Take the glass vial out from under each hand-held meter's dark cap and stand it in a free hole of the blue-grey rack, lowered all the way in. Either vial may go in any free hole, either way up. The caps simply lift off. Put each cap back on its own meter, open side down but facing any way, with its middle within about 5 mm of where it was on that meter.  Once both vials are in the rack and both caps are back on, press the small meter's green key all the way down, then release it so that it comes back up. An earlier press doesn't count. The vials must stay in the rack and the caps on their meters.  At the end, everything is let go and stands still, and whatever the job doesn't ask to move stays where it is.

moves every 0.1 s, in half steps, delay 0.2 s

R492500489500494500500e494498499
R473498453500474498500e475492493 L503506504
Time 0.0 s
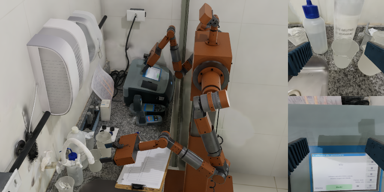C534 R499782744446584509513498599088e558793747 L451789552407535513514498599088e588802529

R453494409503450494500e450482489 L503506504
R443490375505430493500e429472483 L500504502
R445486350507416491500e419462481 L500504502
R460486338511408488500e409452480 L500504502
R475486342513404490500e406444478
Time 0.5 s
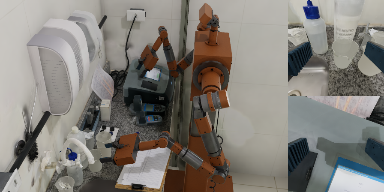C534 R489782719454588486462495592088e547788745 L451789552407535513514498599088e588802529

R493490356515408488500e410440480
R506492378516416486500e414434479
R511492406516426486500e425436482
R511494432513442488500e439442484
R508496455509458491500e456456488
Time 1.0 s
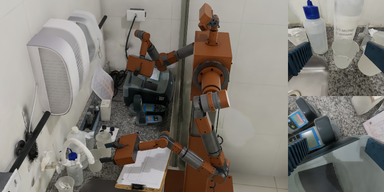C534 R488780684487595472406497534088e527774742 L451789552407535513514498599088e588802529

R505496475505476493500e475472491
R501494490502492498500e487488494
R499496494
R499498494
R499498496
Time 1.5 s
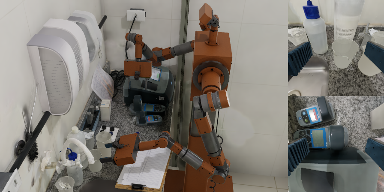C534 R489780678497597474401501515088e519767740 L451789552407535513514498599088e588802529

R499496496
R499496496
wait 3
R497516496e506508501
R495548491500498500500e519522506
R495554491e521524507
R499530496e513514504
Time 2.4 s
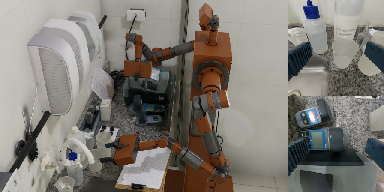C534 R488783676496596473401500513088e520768740 L451789552407535513514498599088e588802529

R500506500
hold
hold
hold
R499510504500500500483
R499522508500500502483
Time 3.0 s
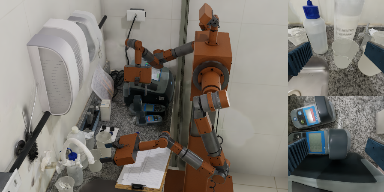C534 R489788675498596473401501512088e523771740 L451789552407535513514498599088e588802529

R499526508500500500483
R499526506502502500490
R501526504502502500495e517520494
R502526502e519522493
R502526498
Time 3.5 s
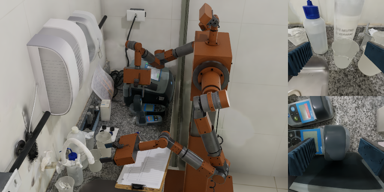C534 R487793677496597474401499514066e525773742 L451789552407535513514498599088e587802529

R500526500
R500520500 L503492504e495500491
R502514500 L505484509e489502495
R502506500500500500469 L506480511498500498500
R500502500500500500469 L503480510
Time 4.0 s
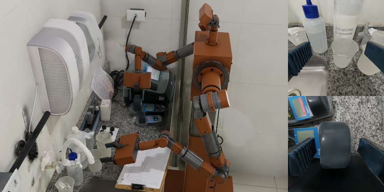C534 R488799676496596474401500513065e528776741 L452788552407535513514499599088e587802529

R500500502500500500478 L504478512
R500500500500500500491 L504480512
R500500500500500500494 L504482512498500500500
R500500500500500500494 L506482511
R500494500500500500494 L506486515498500498500
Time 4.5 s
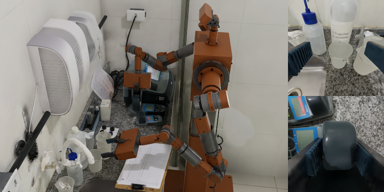C534 R488799677496596474401500513041e529777742 L453783555408537513513500599088e583803532

R500488500500500500504e498502488 L506488515e480504505
R498480500e494498487 L504488518500502498495e480502501
R500474498 L506492517499502496495
R500472500 L505494522499502496494
R498472500 L505496524
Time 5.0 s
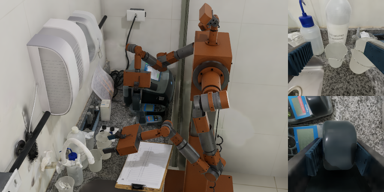C534 R488796678497597474401500514041e527776740 L455781560409540513514501599084e579804535

R498472500 L507496521499502496494
R500470498 L507498521e485502508
R500470498 L505496522500502498495e487502506
R498472498 L507498521499502496500
R498472500e491494479 L507498521499502496495
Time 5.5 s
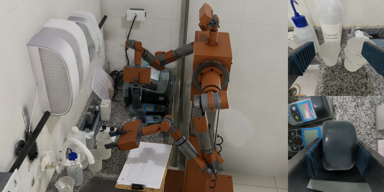C534 R488789678497597474401500514041e524773738 L457780565411542514516501599076e576804540

R500472500e491494475 L507498523
R499472496 L507498523499502496495
R500472498 L507498523e484500514
R500470498 L505496522500502498494
R498472498 L507498521499502496495
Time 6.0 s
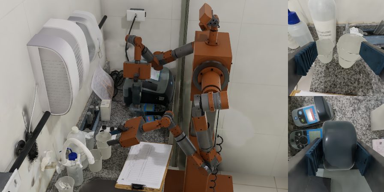C534 R488782678497597474401500514041e521770734 L458780571412545515517501599069e574804544

R498482500 L504498514
R500484500e497500480 L504496512
R500482500e497498474 L504496512500502498500
R499482496 L504494512e482500504
R500480498 L501486510
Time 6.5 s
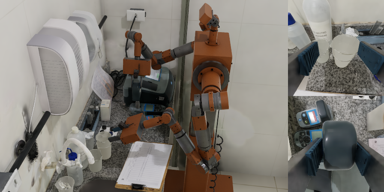C534 R488776678496597474401500514041e518767732 L460780574414548515518501598065e571804548

R500474498 L501480510500500498500
R500470500 L501476510
R500470500 L499472510
R498472498e489486479 L499472510500500498500
R500472498e489486479 L499472510e443496500
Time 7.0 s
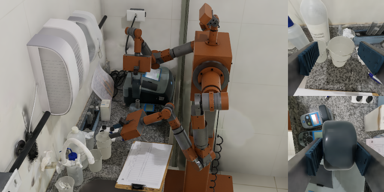C534 R488770678496597474401500514041e515764729 L461775577414549516518500598065e565804552

R502484498 L499480508e463498483
R498494500 L498494500
hold
hold
hold
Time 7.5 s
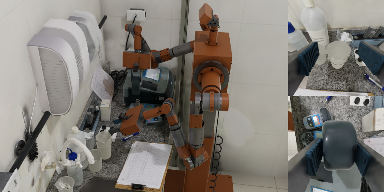C534 R487766677496597474401500514041e514762730 L460771578415549516518501598065e557803552

R504492562e505504538 Le494500489
R520478677e519504608 Le492500489
R527476700e525502624
R514488601e517500564
R503498520
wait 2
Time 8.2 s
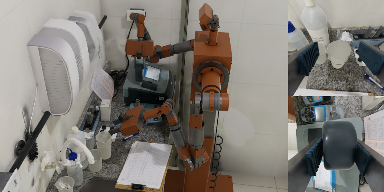C534 R492762708496597475401500514041e517761744 L460771578415550515518501598065e556803551

hold
L499502520500504498500e489498495
L494512577499518494500e473496510
L494522648499534492500e460490532
L505528703496546488500e444482552
L526534737492556483500e430474566
L547534746487560482500e423464573
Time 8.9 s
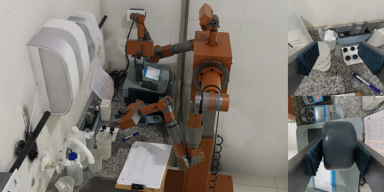C534 R492762708496597475401500514041e517762744 L460777607424556533540500592065e548801557

L568536733485560482500e423458575
L582538705481556482500e431452570
L587538666480548485500e438450565
L577534625480540489500e449454553
L560528583483528492500e463464541
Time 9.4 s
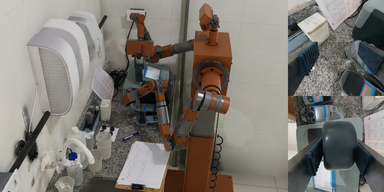C534 R492762708496597475401500514041e517762744 L479788665461574555581500558065e531791573

L534516544489516495500e479476525
L512504516498506498500e491490509
hold
hold
hold
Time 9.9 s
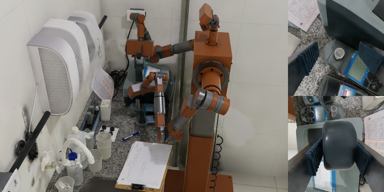C534 R492762708496597475401500514041e517762744 L488792677472579554589500546065e525785581

hold
L504510497500500500486
L508520497500500500486
L507524495500500500484e545520508
L507526495500500500489e554522513
L510526501500500498495
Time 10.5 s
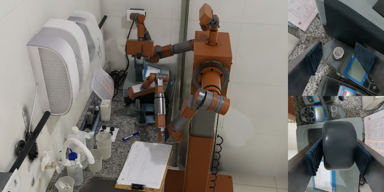C534 R492762708496597475401500514041e517762744 L488795676471579554589501546047e527787580

L504526499
L500526500e537512505
L500526498e546514510
L504518501
L502512500
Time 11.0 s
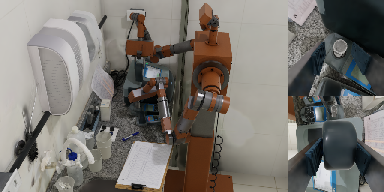C534 R492762708496597475401500514041e517762744 L489802676472580554589501546043e536791581

L500506500500500500475
L500502500500500500475e513502508
L500500500500500500485e513500508
L502500500500500498494
L500500500500500500494
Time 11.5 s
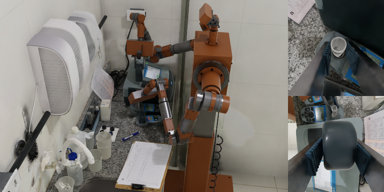C534 R492762708496597475401500514041e517762744 L489803676472579554589500546024e540792581

L500500500500500500495
L500496500500500500505
L500490500
L500482500
L500474500e509492523
L500472500e512490527
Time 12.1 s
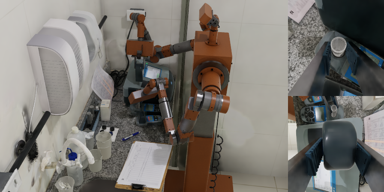C534 R492762708496597475401500514041e517762744 L490802675472580553589500546024e540791583

L500472502
L500472502
L500472502
L500472500
L500472500
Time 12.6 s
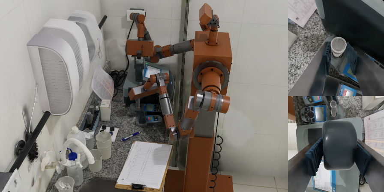C534 R492762708496597475401500514041e517762744 L490795676472580553589500546024e540789587

L496472499
L494474497
L493474495
L493474493
L495484495e482494498
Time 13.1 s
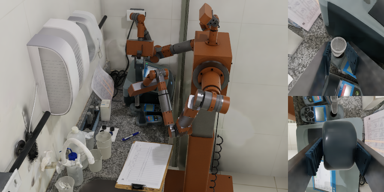C534 R492762708496597475401500514041e517762744 L489788674472580553589501546024e538787590

L498496498e487498496
hold
hold
hold
L488504489498500498500e489500493
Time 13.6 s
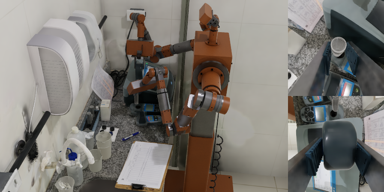C534 R492762708496597475401500514041e517762744 L488785674472580554589501546024e533785589

L454516462494502497500e460498471
L407524422490500497500e425494441
L365514385490498497500e398484415
L342484358494496497500e379466399
L331444343498494500500e376448392
L340408346505494503500e385434393
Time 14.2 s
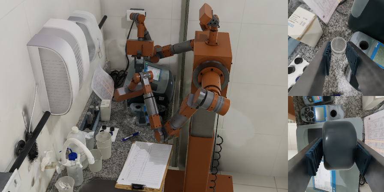C534 R492762708496597475401500514041e517762744 L463788652476584549589499546024e517781574

L366390361509494507500e404430402
L400396386509494509500e429440421
L442430429507496505500e459460453
L478472473e483484482
L495494497
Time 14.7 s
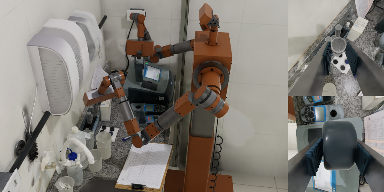C534 R492762708496597475401500514041e517762744 L433764620470580552587500550024e495769553

hold
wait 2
L488520504e506506497
L459566508e515520492
L443606508e522530487
L456594500e521526489
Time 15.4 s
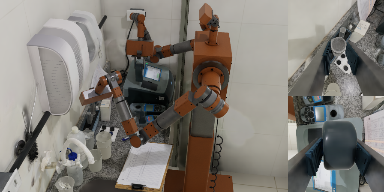C534 R492762708496597475401500514041e517762744 L427772622470579554587500549024e494768551

L483544496e509512495
L500512498
hold
hold
hold
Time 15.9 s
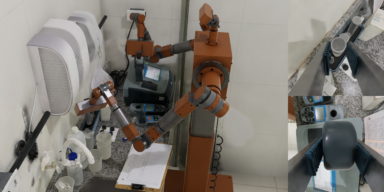C534 R492762708496597475401500514041e516761743 L423782622471580553587499549024e497771550

R496502482e497498494
R485504437500498502500e489492481
R483508387e479484466
R490514366e476480457
R499518377500498498500e479482461
R505514419e486488474
R504506469e494494489
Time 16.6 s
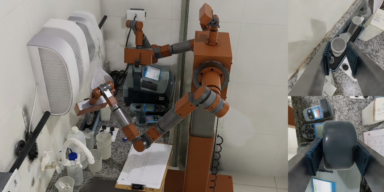C534 R489766681497596474401500513041e513759737 L423782622471580553587499549024e497771550

R499500496
R500500500
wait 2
R496530499e513518508
R494600497e546560528
R502654502e576590542
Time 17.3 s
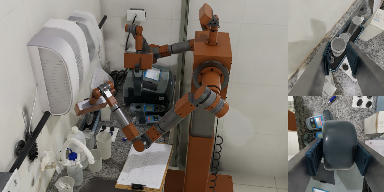C534 R489771675496596473401499512041e516762736 L423782622471580553587499549024e497771550

R511632507e570574537
R511560507e533532518
R503512504
hold
hold
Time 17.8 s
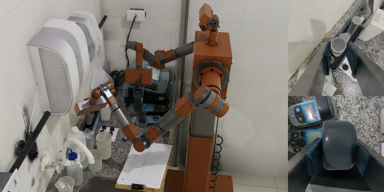C534 R490792676498596474401501512041e525773741 L423782622471580553587499549024e497771550

hold
R498504500 L500502500
R498506500 L498504500
R498506500 L498504500
R498504500 L500504500
hold
R498504500e506510487 L498502498
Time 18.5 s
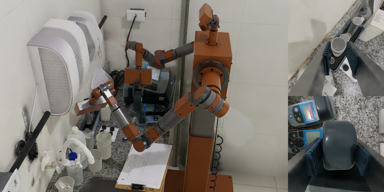C534 R489792676497596473401500512041e525773741 L423782622471579553587500549024e497771550

R498504500e508512485 L498504498
R500504498 L500504498
R500506500 L500504500
R500504500 L498504500
R500504500
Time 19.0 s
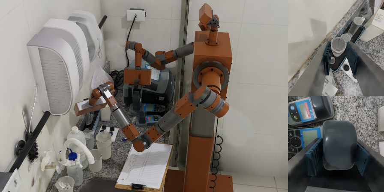C534 R488793677496596474401500513041e526774741 L423782621470579553587500549024e497771549

R500504500 L498504498
R500506500 L498504498
R500506500e507508489 L500504498
R500504500e506508487
hold
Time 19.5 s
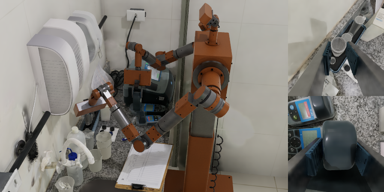C534 R488794677496596474401499513041e526775740 L422783621470579553587500549024e497772549

hold
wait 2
R502504500 L500504500
R506508497 L500506502
R504508497 L500506500
R504508497 L500504500
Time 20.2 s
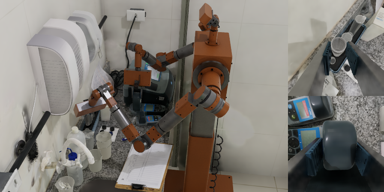C534 R488795677496596474401500513041e527776740 L422784621470579553587500549024e497772549

R504508499 L502504500
R504508499 L502506500
R502506500 L500504500
R500504500 L500502502
R500504500 L500504502
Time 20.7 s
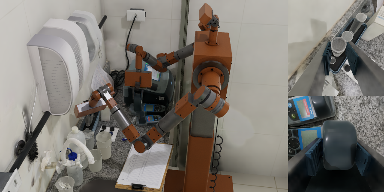C534 R490797676497596474401500513041e529777739 L422785621470579553587500549024e498773549

R500506500 L502504500
R500506500 L502504500
hold
L500504500
L500504500
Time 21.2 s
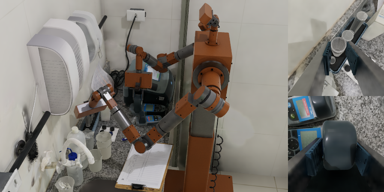C534 R490798676497596474401500513041e529778739 L422786621470579553587500549024e498773549

L500504500
hold
L500504500
L500506500
Re503504492 L502506500
Re503504490
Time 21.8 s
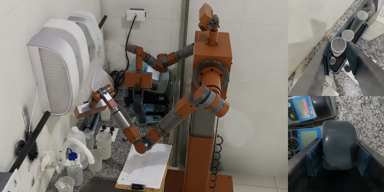C534 R490798676497596474401500513041e529778739 L422787621470579553587500549024e499773549

L500504500
L500506500
L500506500
L500504500
hold
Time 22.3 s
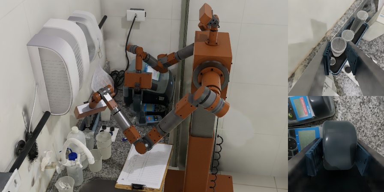C534 R489798676496596474401499513041e530778739 L422787622470579554587500549024e499774549

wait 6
L502494500
L502484500
L500480500
L498478500
L500490500
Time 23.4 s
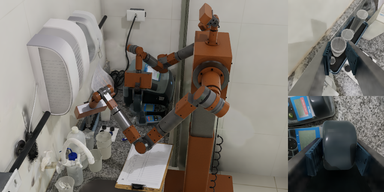C534 R489798676496596474401500513041e530778739 L423787621471580553587500549024e499773549

L500500500
L502506500
L502506498
L502506498
L502506500
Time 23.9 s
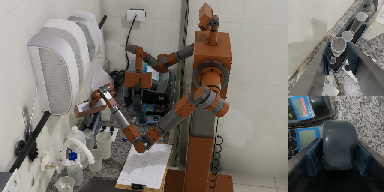C534 R489798676496596474401500513041e530778739 L422785621470580553587500549024e498773549

L502504500
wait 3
L501500506
L501500510
L501500510
L501500504
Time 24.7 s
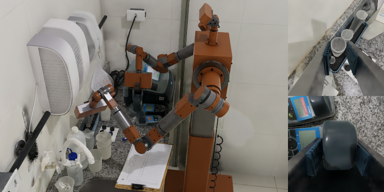C534 R489798676496596474401500513041e530778739 L423786621470579553587500549024e499774549

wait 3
L500502498
L499502496
L497502496
L497502496
L499504496
L500506498
L500508500
L500508500
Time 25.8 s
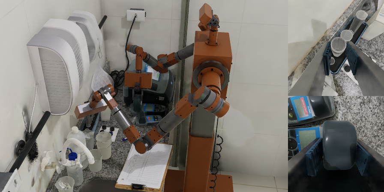C534 R489798676496596474401500513041e530778739 L423787622470579553587500549024e499774549

L500506500
hold
hold
hold
L500508498
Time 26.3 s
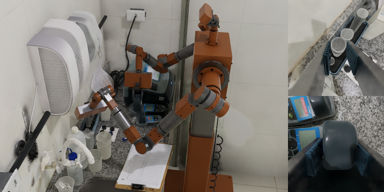C534 R489798676496596474401500513041e530778739 L423788622470579553587500549024e500775549

L500518498
L502524500
L500524500
R498502500 L500522500
R498506500 L500522498
R500506500 L500522498
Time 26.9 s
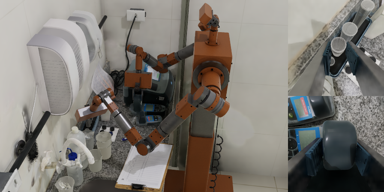C534 R489798676496596474401500513041e530778739 L423793622470579553587500549024e502776548

R500506500 L502522500
R500502500500498500524 L502518500
R500500500500498500524 L500512500
R500500500500500500516 L500506498500498500514
L500502500500498500509
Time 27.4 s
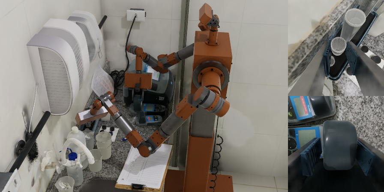C534 R489799676497596474401500512060e530779739 L423797621470579553587500549024e503778548

hold
hold
hold
hold
hold
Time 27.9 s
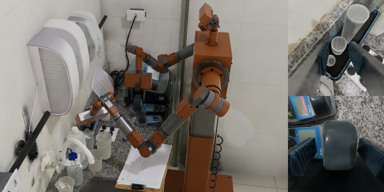C534 R489799676497596474401500512064e530778739 L422798621470579553587500550033e504778548

R500490500
R500478500
R498474500 L503490495
R498472498 L505480491
R500474498 L507476491
R500474500 L507476491
R500474502 L509476493500500502509
R498472502 L511478494500500502509
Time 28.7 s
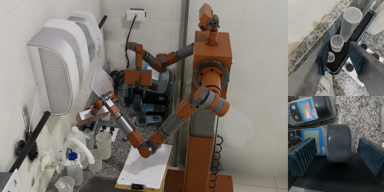C534 R490792676497596474401500512064e527776737 L424795619470580552587500550033e503778547

R499474504 L513478494500500500511
R499474506e492494485 L513478494500500500507
R501476506e492494485 L512478496500500500510
R501476506 L512478496500500500507
R501476510 L511478494500500500510
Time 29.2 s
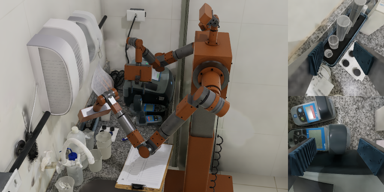C534 R490785678497596474401500512064e523773736 L428788618469580552587501550054e503778546

R501474510 L513478494500500500508
R499474510 L513478494500500500511
R499476510 L511478494500500500507
R499486506e496498488 L506486497
R500496502e500504488 L502494500
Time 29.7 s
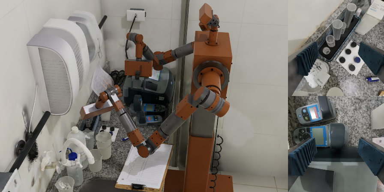C534 R490779680497596474401500512064e521770735 L431783616470580552587500550070e502777546

hold
hold
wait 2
L516510514498504498500e505504505
L561534546491514495500e515514522
L616556583485524494500e532526540
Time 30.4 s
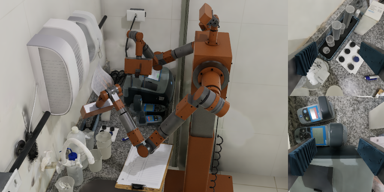C534 R489778681496596473401500513064e521770734 L432783616470580552587501549070e503778548

L664566607483530492500e546536558
L693560611483536492500e556536567
L698546602485536494500e558532569
L681528584490532497500e555526563
L646512563494526499500e547518552
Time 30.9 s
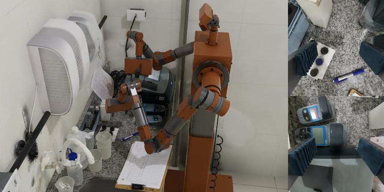C534 R489778681496596473401500512064e521770734 L474797642489589544597501523070e512784559

L590504536496516499500e529510532
L534502514e512504513
L506500503
hold
hold
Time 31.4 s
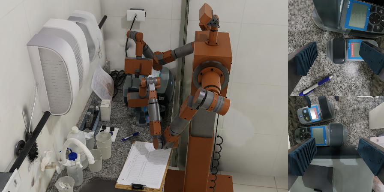C534 R490778681496596473401500512064e521770734 L495799651495591542599500510070e520787568

hold
L502512498500498500493
L504522499500498500493
L506528499500498500492
L504528499500498500494e539520505
L504528497e543520508
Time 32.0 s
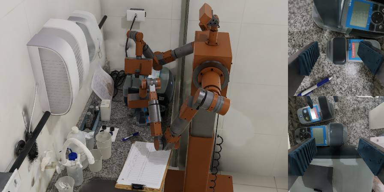C534 R490778681496596473401500512064e521770733 L495803651494590542599501512060e523789568

Re502504486 L504526501
Re502506484 L500526500
L502528500
R509500495498512500500 L502522500e531512506
R517500492496524503500 L502514500e534512514
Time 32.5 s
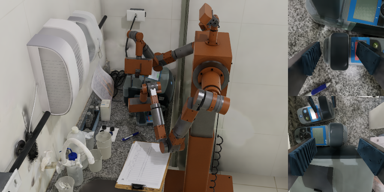C534 R490778681496596473401500512064e522771732 L495809651494590543599500513059e528792567

R523502489494526503494 L502506502502500500470
R523500489494526503494 L500502500500500500470
R523500489494526503494 L500500500500500500480
R523502489494526503500 L500500500500500500491e518502514
R525502489496526503495 L500500500500502500491e521504517
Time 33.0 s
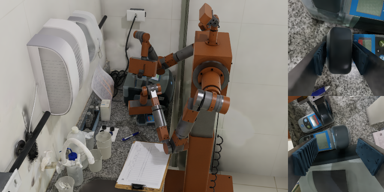C534 R495778678487595471407498535058e526776728 L496812651494590542599501513039e533794568

R525500489496526503500 L502500502502500498491
R523500489494526503495 L500496500
R523500489494526503500 L500490500
R523500489494526503495 L500482500
R523500489494524503500 L500476500e510494527
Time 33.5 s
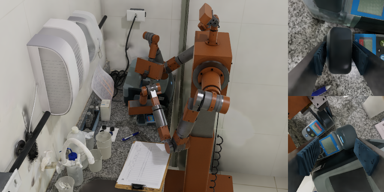C534 R501778675477593472418498557051e530780722 L495811650494591542599500513039e534794570

R513502494496514501500e507506495 L498484500e516498526
R511500494496514501500e504504497 L500486502
R515498494496518501500 L500484500
R514500496498516500500 L500484500
R514494496498514500495 L500480500
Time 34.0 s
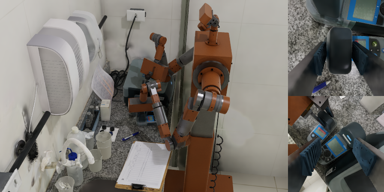C534 R506778673470591472430499572048e533783718 L496807650495591542599500513039e534793574

R515488494496514503500 L500476500
R513482494496510503500 L500474500
R512478498e480482487 L498474500
R510474499498504500500e474478489 L498472500
R508474501 L500472500
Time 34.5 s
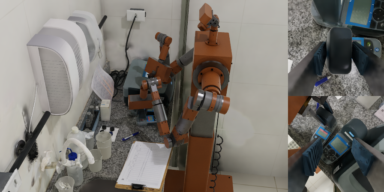C534 R509775672468591473436500577044e533782714 L496801650494591542599500513039e533791577

R504486499 L500484500
R500496500 L498496502
L500500500
hold
L495500478e501504492
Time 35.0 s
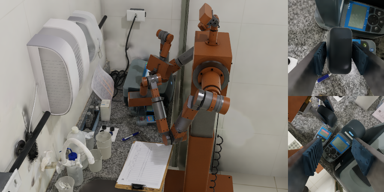C534 R510772672467591473437500578044e529779713 L496797650494591542599501513039e531790577

L486498423499500496490e495512462
L478492366e486518429
L474484336e482520412
L479482347501500504490e485514417
L486486397e492508445
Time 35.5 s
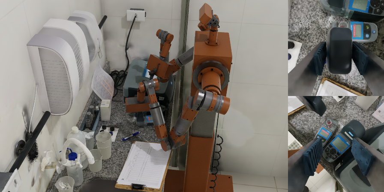C534 R510772672467590473437500578044e529779712 L492795626496591542599498513039e529792569

L496496458e499504480
L499500492
hold
hold
hold
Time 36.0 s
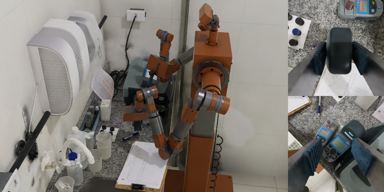C534 R510772672467590473437500578044e530779712 L490793613494591542599500514039e527793559

R499502496500504500500e502502498
R496510486498510498500e511508492
R493524475497518496500e522518487
R489536465497526496500e536528483
R486546459495530497500e546532480
R486554455496534499500e555536476
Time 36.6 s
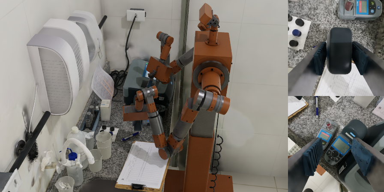C534 R508776668465591477449502586044e534782709 L491793613494590542599500513039e527793559

R488560455498538500500e561536472
R490562457501538504500e565536471
R493560461501536508500e567532471
R497554464501532510500e567530471
R500546468504528512500e565524471
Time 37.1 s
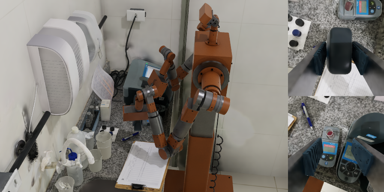C534 R504791657454588489482503598044e549791703 L491793613494590542599500513039e527793559

R502536469504524514500e561520474
R502528473502520516500e556516478
R505520477502516514500e548512483
R506512483501510510500e535508487
R505506489501504506500e521504493
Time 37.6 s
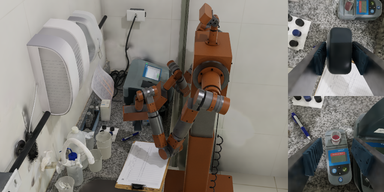C534 R503800650442581503504499600044e563796697 L491793613494590542599500513039e527793559

R502502498e510502499
hold
hold
hold
hold
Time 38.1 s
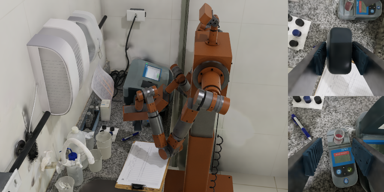C534 R503800648440580504506499600044e567797696 L491793613494590542599500513039e527793559

R494508503
R487518508
R485522508
R485522508
R485522506
R484522504
R484522502
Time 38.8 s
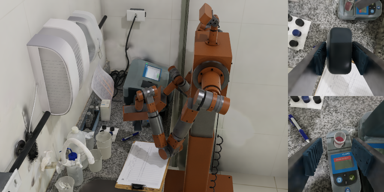C534 R500804649439579503505500600044e567798698 L491793613494590542599500513039e527793559

R484522502
R490518503
R496514503
R498508500500500500474
R500502500500500500474
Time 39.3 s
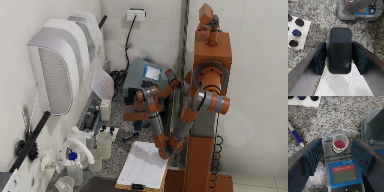C534 R496809649439579504506500600044e568799701 L491793613494590542599500513039e527793559

R500500500500500500483
R500500500500500500494
R500500500500500500495
R500500500500500500495
R500500500500500500505
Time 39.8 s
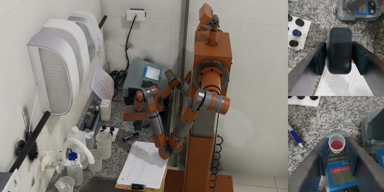C534 R496810649439579504506500600023e568799701 L491793613494590542599500513039e527793559

R500496500
R500490500
R500482500
R500476500
R498472500
R498472498
R498472498
R500472500
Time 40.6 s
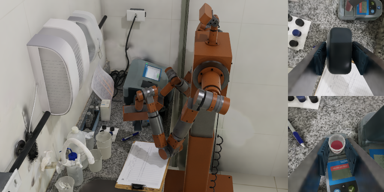C534 R497805650440580504506499600023e565798699 L491793613494590542599500513039e527793559

R496472499
R494474499
R492474499
R490474499
R488474500
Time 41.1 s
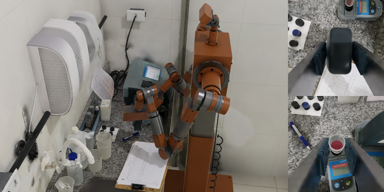C534 R496797650440580504506499600023e561795695 L491793613494590542599500513039e527793559

R488474500
R490474499
R490474499
R490474499
R490474499
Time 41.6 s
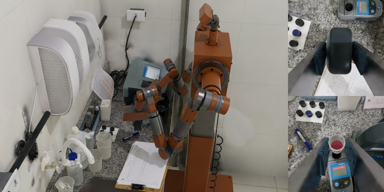C534 R493792650440580504506499600023e556792693 L491793613494590542599500513039e527793559

R490474499
R490474499
R492484501
R496494501
hold
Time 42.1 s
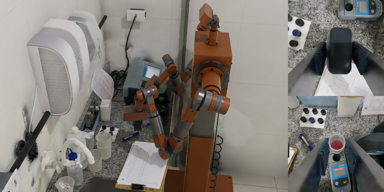C534 R491785650440580504506500600023e552789690 L491793613494590542599500513039e527793559

hold
R494502501502498500500e498500502
R478504501506490497500e487496506
R458508500509480493500e474490514
R438508502511472490500e460484520
R422508507511466490500e453478525
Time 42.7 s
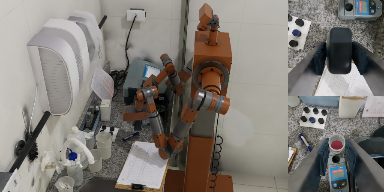C534 R487786649442581501497496600023e548787691 L491793613494590542599500513039e527793559

R410504508509460491500e445474528
R406496507505456489500e440466530
R404484507501454492500e438462531
R404472509495456497500e440458530
R410464508490458499500e444458532
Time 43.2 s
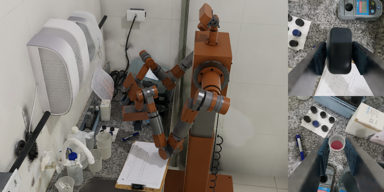C534 R461786649453587482453492588023e534779698 L491793613494590542599500513039e527793559

R418454507486462502500e447458529
R428448506485466506500e455460526
R440450506487474508500e463466523
R456460506489482506500e474474518
R474474503493488505500e485484510
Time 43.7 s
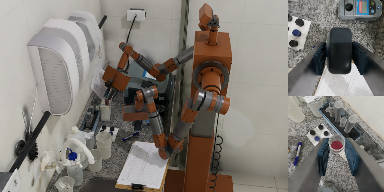C534 R444775650459582460429499570023e523771704 L491793613494590542599500513039e527793559

R490490501e495494505
hold
hold
hold
hold
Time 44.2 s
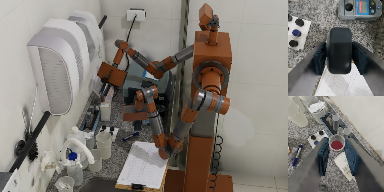C534 R441772650460580455425500566023e520768707 L491793613494590542599500513039e527793559

R480518503e498500502
R441562508500502500500e499500508
R418598517e500502514
R436586519e500502512
R475540509e499500504
R496510503
hold
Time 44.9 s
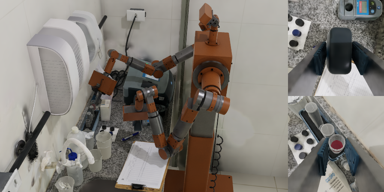C534 R426789654460580456426500567023e520769709 L491793613494590542599500513039e527793559

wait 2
L499504522e498498502
L499518579e489494510
L508536634e482488517
L521552655500504500490e479486521
L528558635e481486521
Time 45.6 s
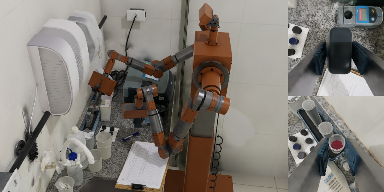C534 R426789654459580455426500567023e520769709 L491797629495590543599500513039e526792561

L523544584496502501490e488490516
L510518531e495496507
L501502506
hold
hold
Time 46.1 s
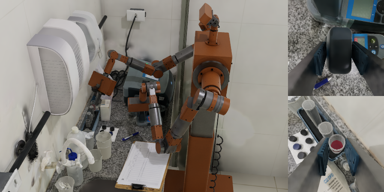C534 R426789654459580455426500567023e520769709 L495806649496591542599500510039e524790565

hold
R500502500 L502504502
R500504500 L503506504500498500490
R500504498 L503506506e526510517
L503506504e531512520
R500502500 L505506505
R500504500 L503506504500498500490
R500504498 L502506502
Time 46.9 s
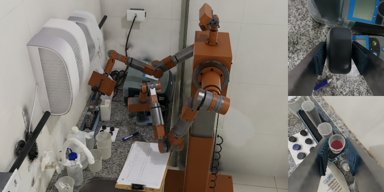C534 R426789654459580455426500567023e520769709 L495807650495591542599500512039e527791567

R502504498 L502504502e526508515
Re504502487 L502504502e531508520
R500504500e504502485 L505504503
R500504498 L502504502
L500504500
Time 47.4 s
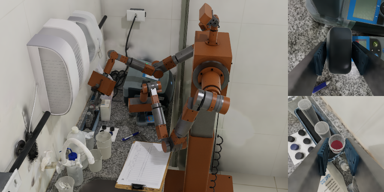C534 R425789654458579456426499568023e520769708 L496808650494591542599500513039e531793570

R500502500 L500506500e519506509
R500504500 L500506500e524506513
L503504504
R500504498
R502504498
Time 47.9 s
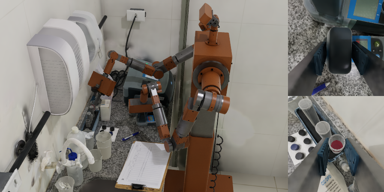C534 R425790654459579456426499568023e521769707 L496809651494591542599500513039e534793571

R502504498
R500504500 Le518502512
Le518502512
Re503500490
Re503500490
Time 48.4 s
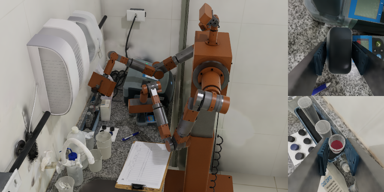C534 R425790654459579455426500568023e521769707 L496809651494591542599501513039e535794572

hold
hold
hold
hold
R500502498
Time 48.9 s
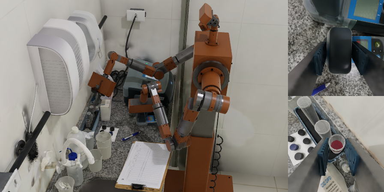C534 R425791654459579456426499568023e522770706 L496809651494591542599501513039e536794573

R502504498
R502504498
R502506498
R502504498
R502504498
R502504498
R502504498
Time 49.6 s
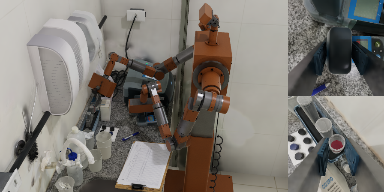C534 R426792653459579455426500568023e522770706 L496809651494591542599501513039e536794573

R502504498
R500502498
hold
Re503500490
Re503500490
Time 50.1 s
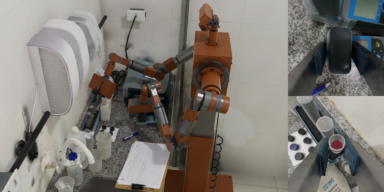C534 R426793653459579455426500568023e523771705 L496809651494591542599501513039e536794573

hold
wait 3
R500502500 L502502498
R500504500 L501504496
R502506500 L499504496
R500504502
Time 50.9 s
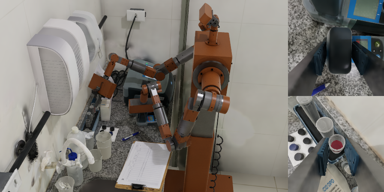C534 R426793653459579456426499568023e523771704 L496809651494591542599500513039e536794573

R500504502 L500502500e517504508
R500504500 L500504500e519504509
R500504500 L502504502
L500504498
R500504502
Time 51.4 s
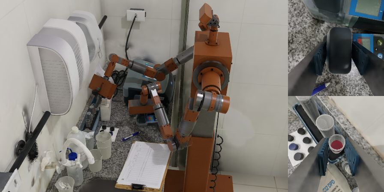C534 R426794653459579455426499568023e523771704 L496810650494591542599500513039e538794573

R500506500
R500506500
hold
R500504502 Le513502508
R500506500 Le513502508
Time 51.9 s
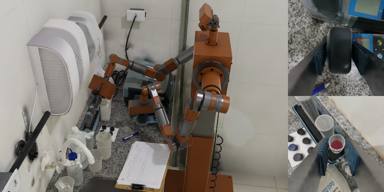C534 R426794653458579455426499568023e524771704 L496811650494591542599500513039e538794574

R500506500
R500504500
R500504500
hold
hold
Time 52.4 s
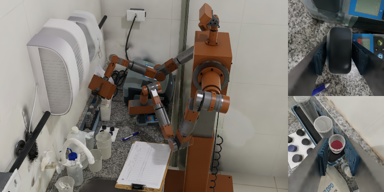C534 R425794652457578455427499568023e524771704 L496811650494591542599501513039e540795574

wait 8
R502494502
R502484502
R500480500
R498478500
R498490500
R500500502
R502504502
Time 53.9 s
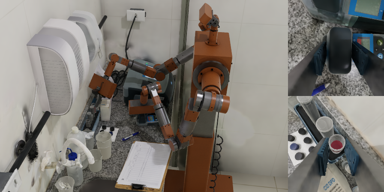C534 R426792653459579455426499568023e523771704 L496811650494591542599501513039e540795575

hold
R500504500
R500504500
R500506502
R500504502
R502504500
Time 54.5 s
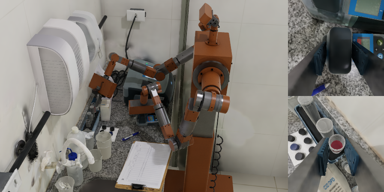C534 R427792653459579455426500568023e523771704 L496811650494591542599501513039e540795575

R502504500
R500504502
R500502502
Re505500489
Re503500490
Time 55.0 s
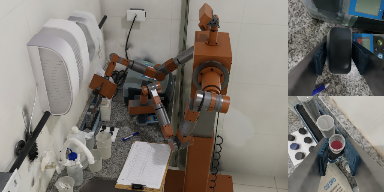C534 R427793653459579455426500567023e524771704 L496811650494591542599501513039e540795575

hold
hold
hold
hold
R498500498
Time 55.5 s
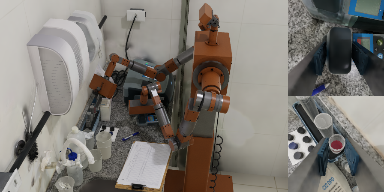C534 R427793653459579456426499568023e524772703 L496811650494591542599501513039e540795575

R497500496
R499498494
R499498496
R497500496
R497500496
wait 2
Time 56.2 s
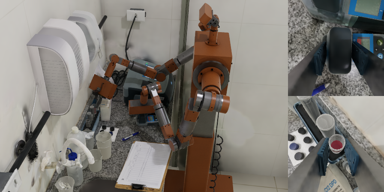C534 R427794652459580455426500567023e524771703 L496811650494591542599501513039e540795575

hold
hold
R498500502
R499500504
R499502504
R499502504
R497500505
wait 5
R500502502
hold
R501502504
R501502504
R500504502
R500504502
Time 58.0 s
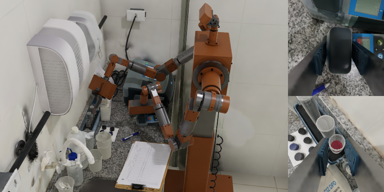C534 R426794653459579455426499567023e524771703 L496811650494591542599501513039e540795575

R500504502
R500504500
R500506500
R500504500
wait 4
R500492500
R500482500
R500478500
R500478500
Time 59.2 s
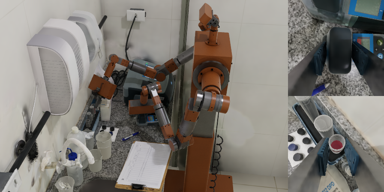C534 R426794652459579455426500567023e524771703 L496811650494591542599501513039e540795575

R498488500
R498500500
R500504500
hold
R500502500
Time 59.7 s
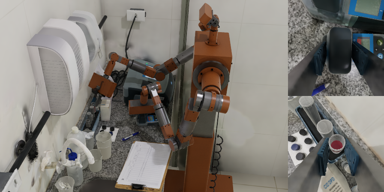C534 R426791653459579455426500567023e523770703 L496811650494591542599501513039e540795575

R500504502
R500504502
R500504500
R500504500
R500504500
R502504500
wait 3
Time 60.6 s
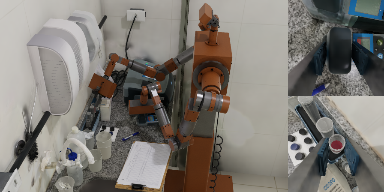C534 R426793653459579455426500567023e523771703 L496811650494591542599501513039e540795575

hold
R498502500
R498504500
hold
R500502500
R500504500
hold
R500504502
R500506500
R500506500
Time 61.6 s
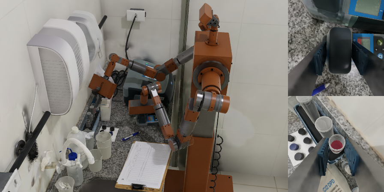C534 R426793653459579455426500567023e524771703 L496811650494591542599501513039e540795575

R500504500
R500504500
R500506500
R500506500
R500504500
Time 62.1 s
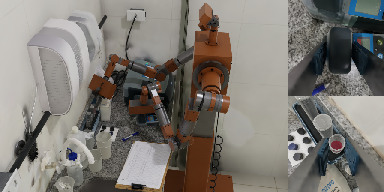C534 R426794653459579455426500567023e524771703 L496811650494591542599501513039e540795575

hold
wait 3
R500510500
R500518500
R502522500
R502522500
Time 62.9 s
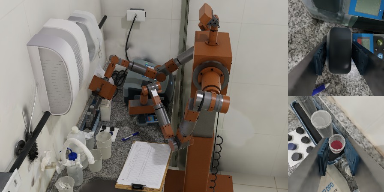C534 R426797653459579455426499567023e525772703 L496811650494591542599501513039e540795575

R500520500
R500520500
R500514500 L502502500
R502510500 L502504502
R500506500500502500514 L500506502
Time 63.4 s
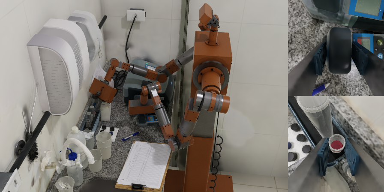C534 R426802653459579455426500567023e526774703 L496811650494591542599501513039e540795575

R500502500500502500509 L500506500
L500504498500498500520
L500500500500498500520
L502500500500500500513
hold
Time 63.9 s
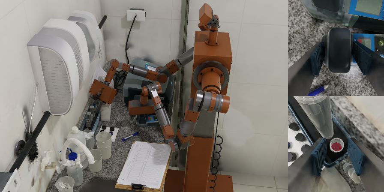C534 R426802653458579455426500568032e527774703 L496812650494591542599501513057e540795574

hold
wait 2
R505490503
R507480507
R505486505
R505486505 L500488500
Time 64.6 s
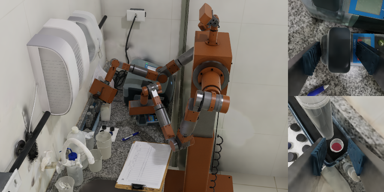C534 R427800653458579455426499568032e527774703 L496812650494591542599500513058e540795575

R509478505 L500478500
R509474505500500500511 L498474500
R511476505500500500511 L498472502
R512476502500500500514 L498470502
R510476503500500500509 L500472502
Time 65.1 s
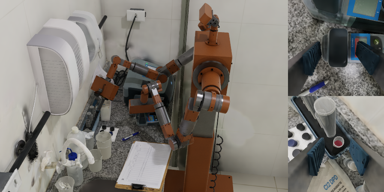C534 R430796654459579455426500568043e527774704 L496808649494591541599501513058e539794577

R510474503500500500512 L500472502
R510474503500500500508 L498472500
R506486501 L498482500
R502496500 L500494502
hold
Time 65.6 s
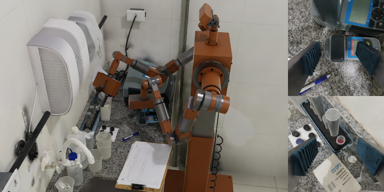C534 R432790655459579455426500568060e526774704 L496801650494591541599501513058e537791580

hold
L506496503500500500486
L515492504500500500485
L517488506500500500478
L517488508500500500484
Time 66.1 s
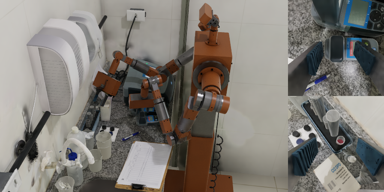C534 R432790655459579455426500568060e526774704 L498800650494591542599501513045e537791581

L517490508500500500478
L517490508502500500483
L517488508502500500477e496498503
L517490506500500500483e494498503
L508494503498500500493
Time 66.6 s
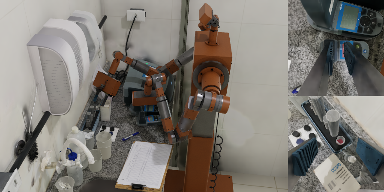C534 R432790655459579455426500568060e526774704 L502797652494590542599500514007e538790583

hold
hold
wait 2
L507510505504498497500e513510492
L526532515515494494500e547528475
L549554522522488487500e585544458
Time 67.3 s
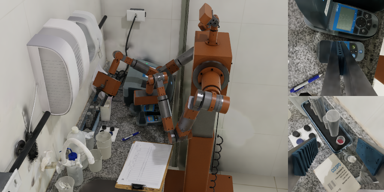C534 R432790655459579455426500568060e526774704 L504797654494589545599499515000e544793581

L565562519524486483500e606544449
L563552516522488485500e602536452
L545534508515490490500e572522466
L520514501505496495500e532508484
L506504499
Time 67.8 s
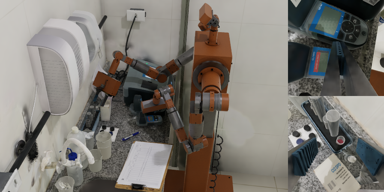C534 R432790655459579455426500568060e526774704 L517808659498580560596485523000e559799574

hold
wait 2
L499508496
L499514494
L499516496
L500514498e525500507
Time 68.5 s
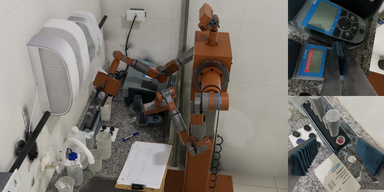C534 R432790655459579455426500568060e526774704 L517810658498580560596485523000e563800572

L500510498e528498514
L502506500
L501508496
L501508496
L502506498
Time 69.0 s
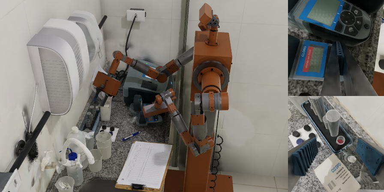C534 R432790655459579455426500568060e526774704 L517812658498580561596485523000e566800572

L501508496e519498506
L502506498e521498507
hold
hold
hold
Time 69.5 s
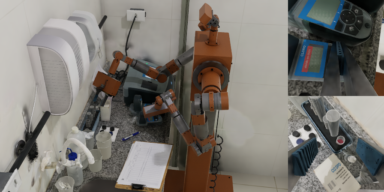C534 R432790655459579455426500568060e526774704 L517813658498579561596485523000e569800573

hold
L500492498
L500482498
L500476500500500500514
L500474498500500500507
L499474496500500502514
L501476494502500502511
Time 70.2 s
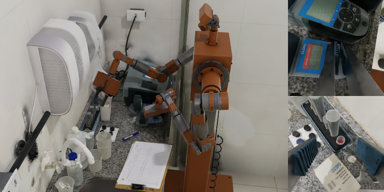C534 R432790655459579455426500568060e526774704 L518810656499580560596484523008e568800574

L501476494502500500522
L501476494500498500516
L501474494500500500523
L503476494500500500515
L499486496500500500507
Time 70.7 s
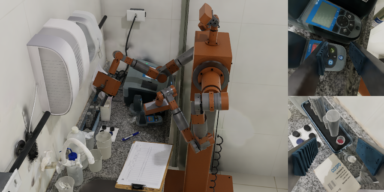C534 R432790655459579455426500568060e526774704 L518804654498580560596485523043e566799577

L500496500
hold
hold
hold
hold
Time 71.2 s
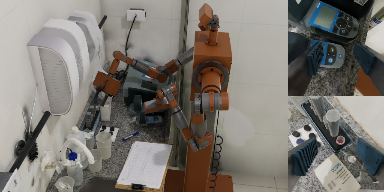C534 R432790655459579455426500568060e526774704 L518802653498580560596485523050e565798578

hold
hold
hold
hold
hold
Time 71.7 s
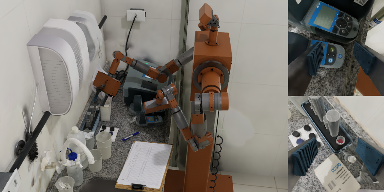C534 R432790655459579455426500568060e526774704 L518802653498580560596485523050e565798578

hold
hold
hold
hold
hold
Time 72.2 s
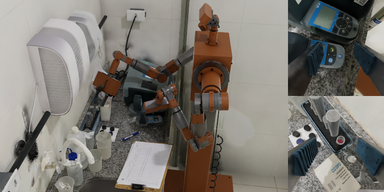C534 R432790655459579455426500568060e526774704 L518802653498580560596485523050e565798578

done
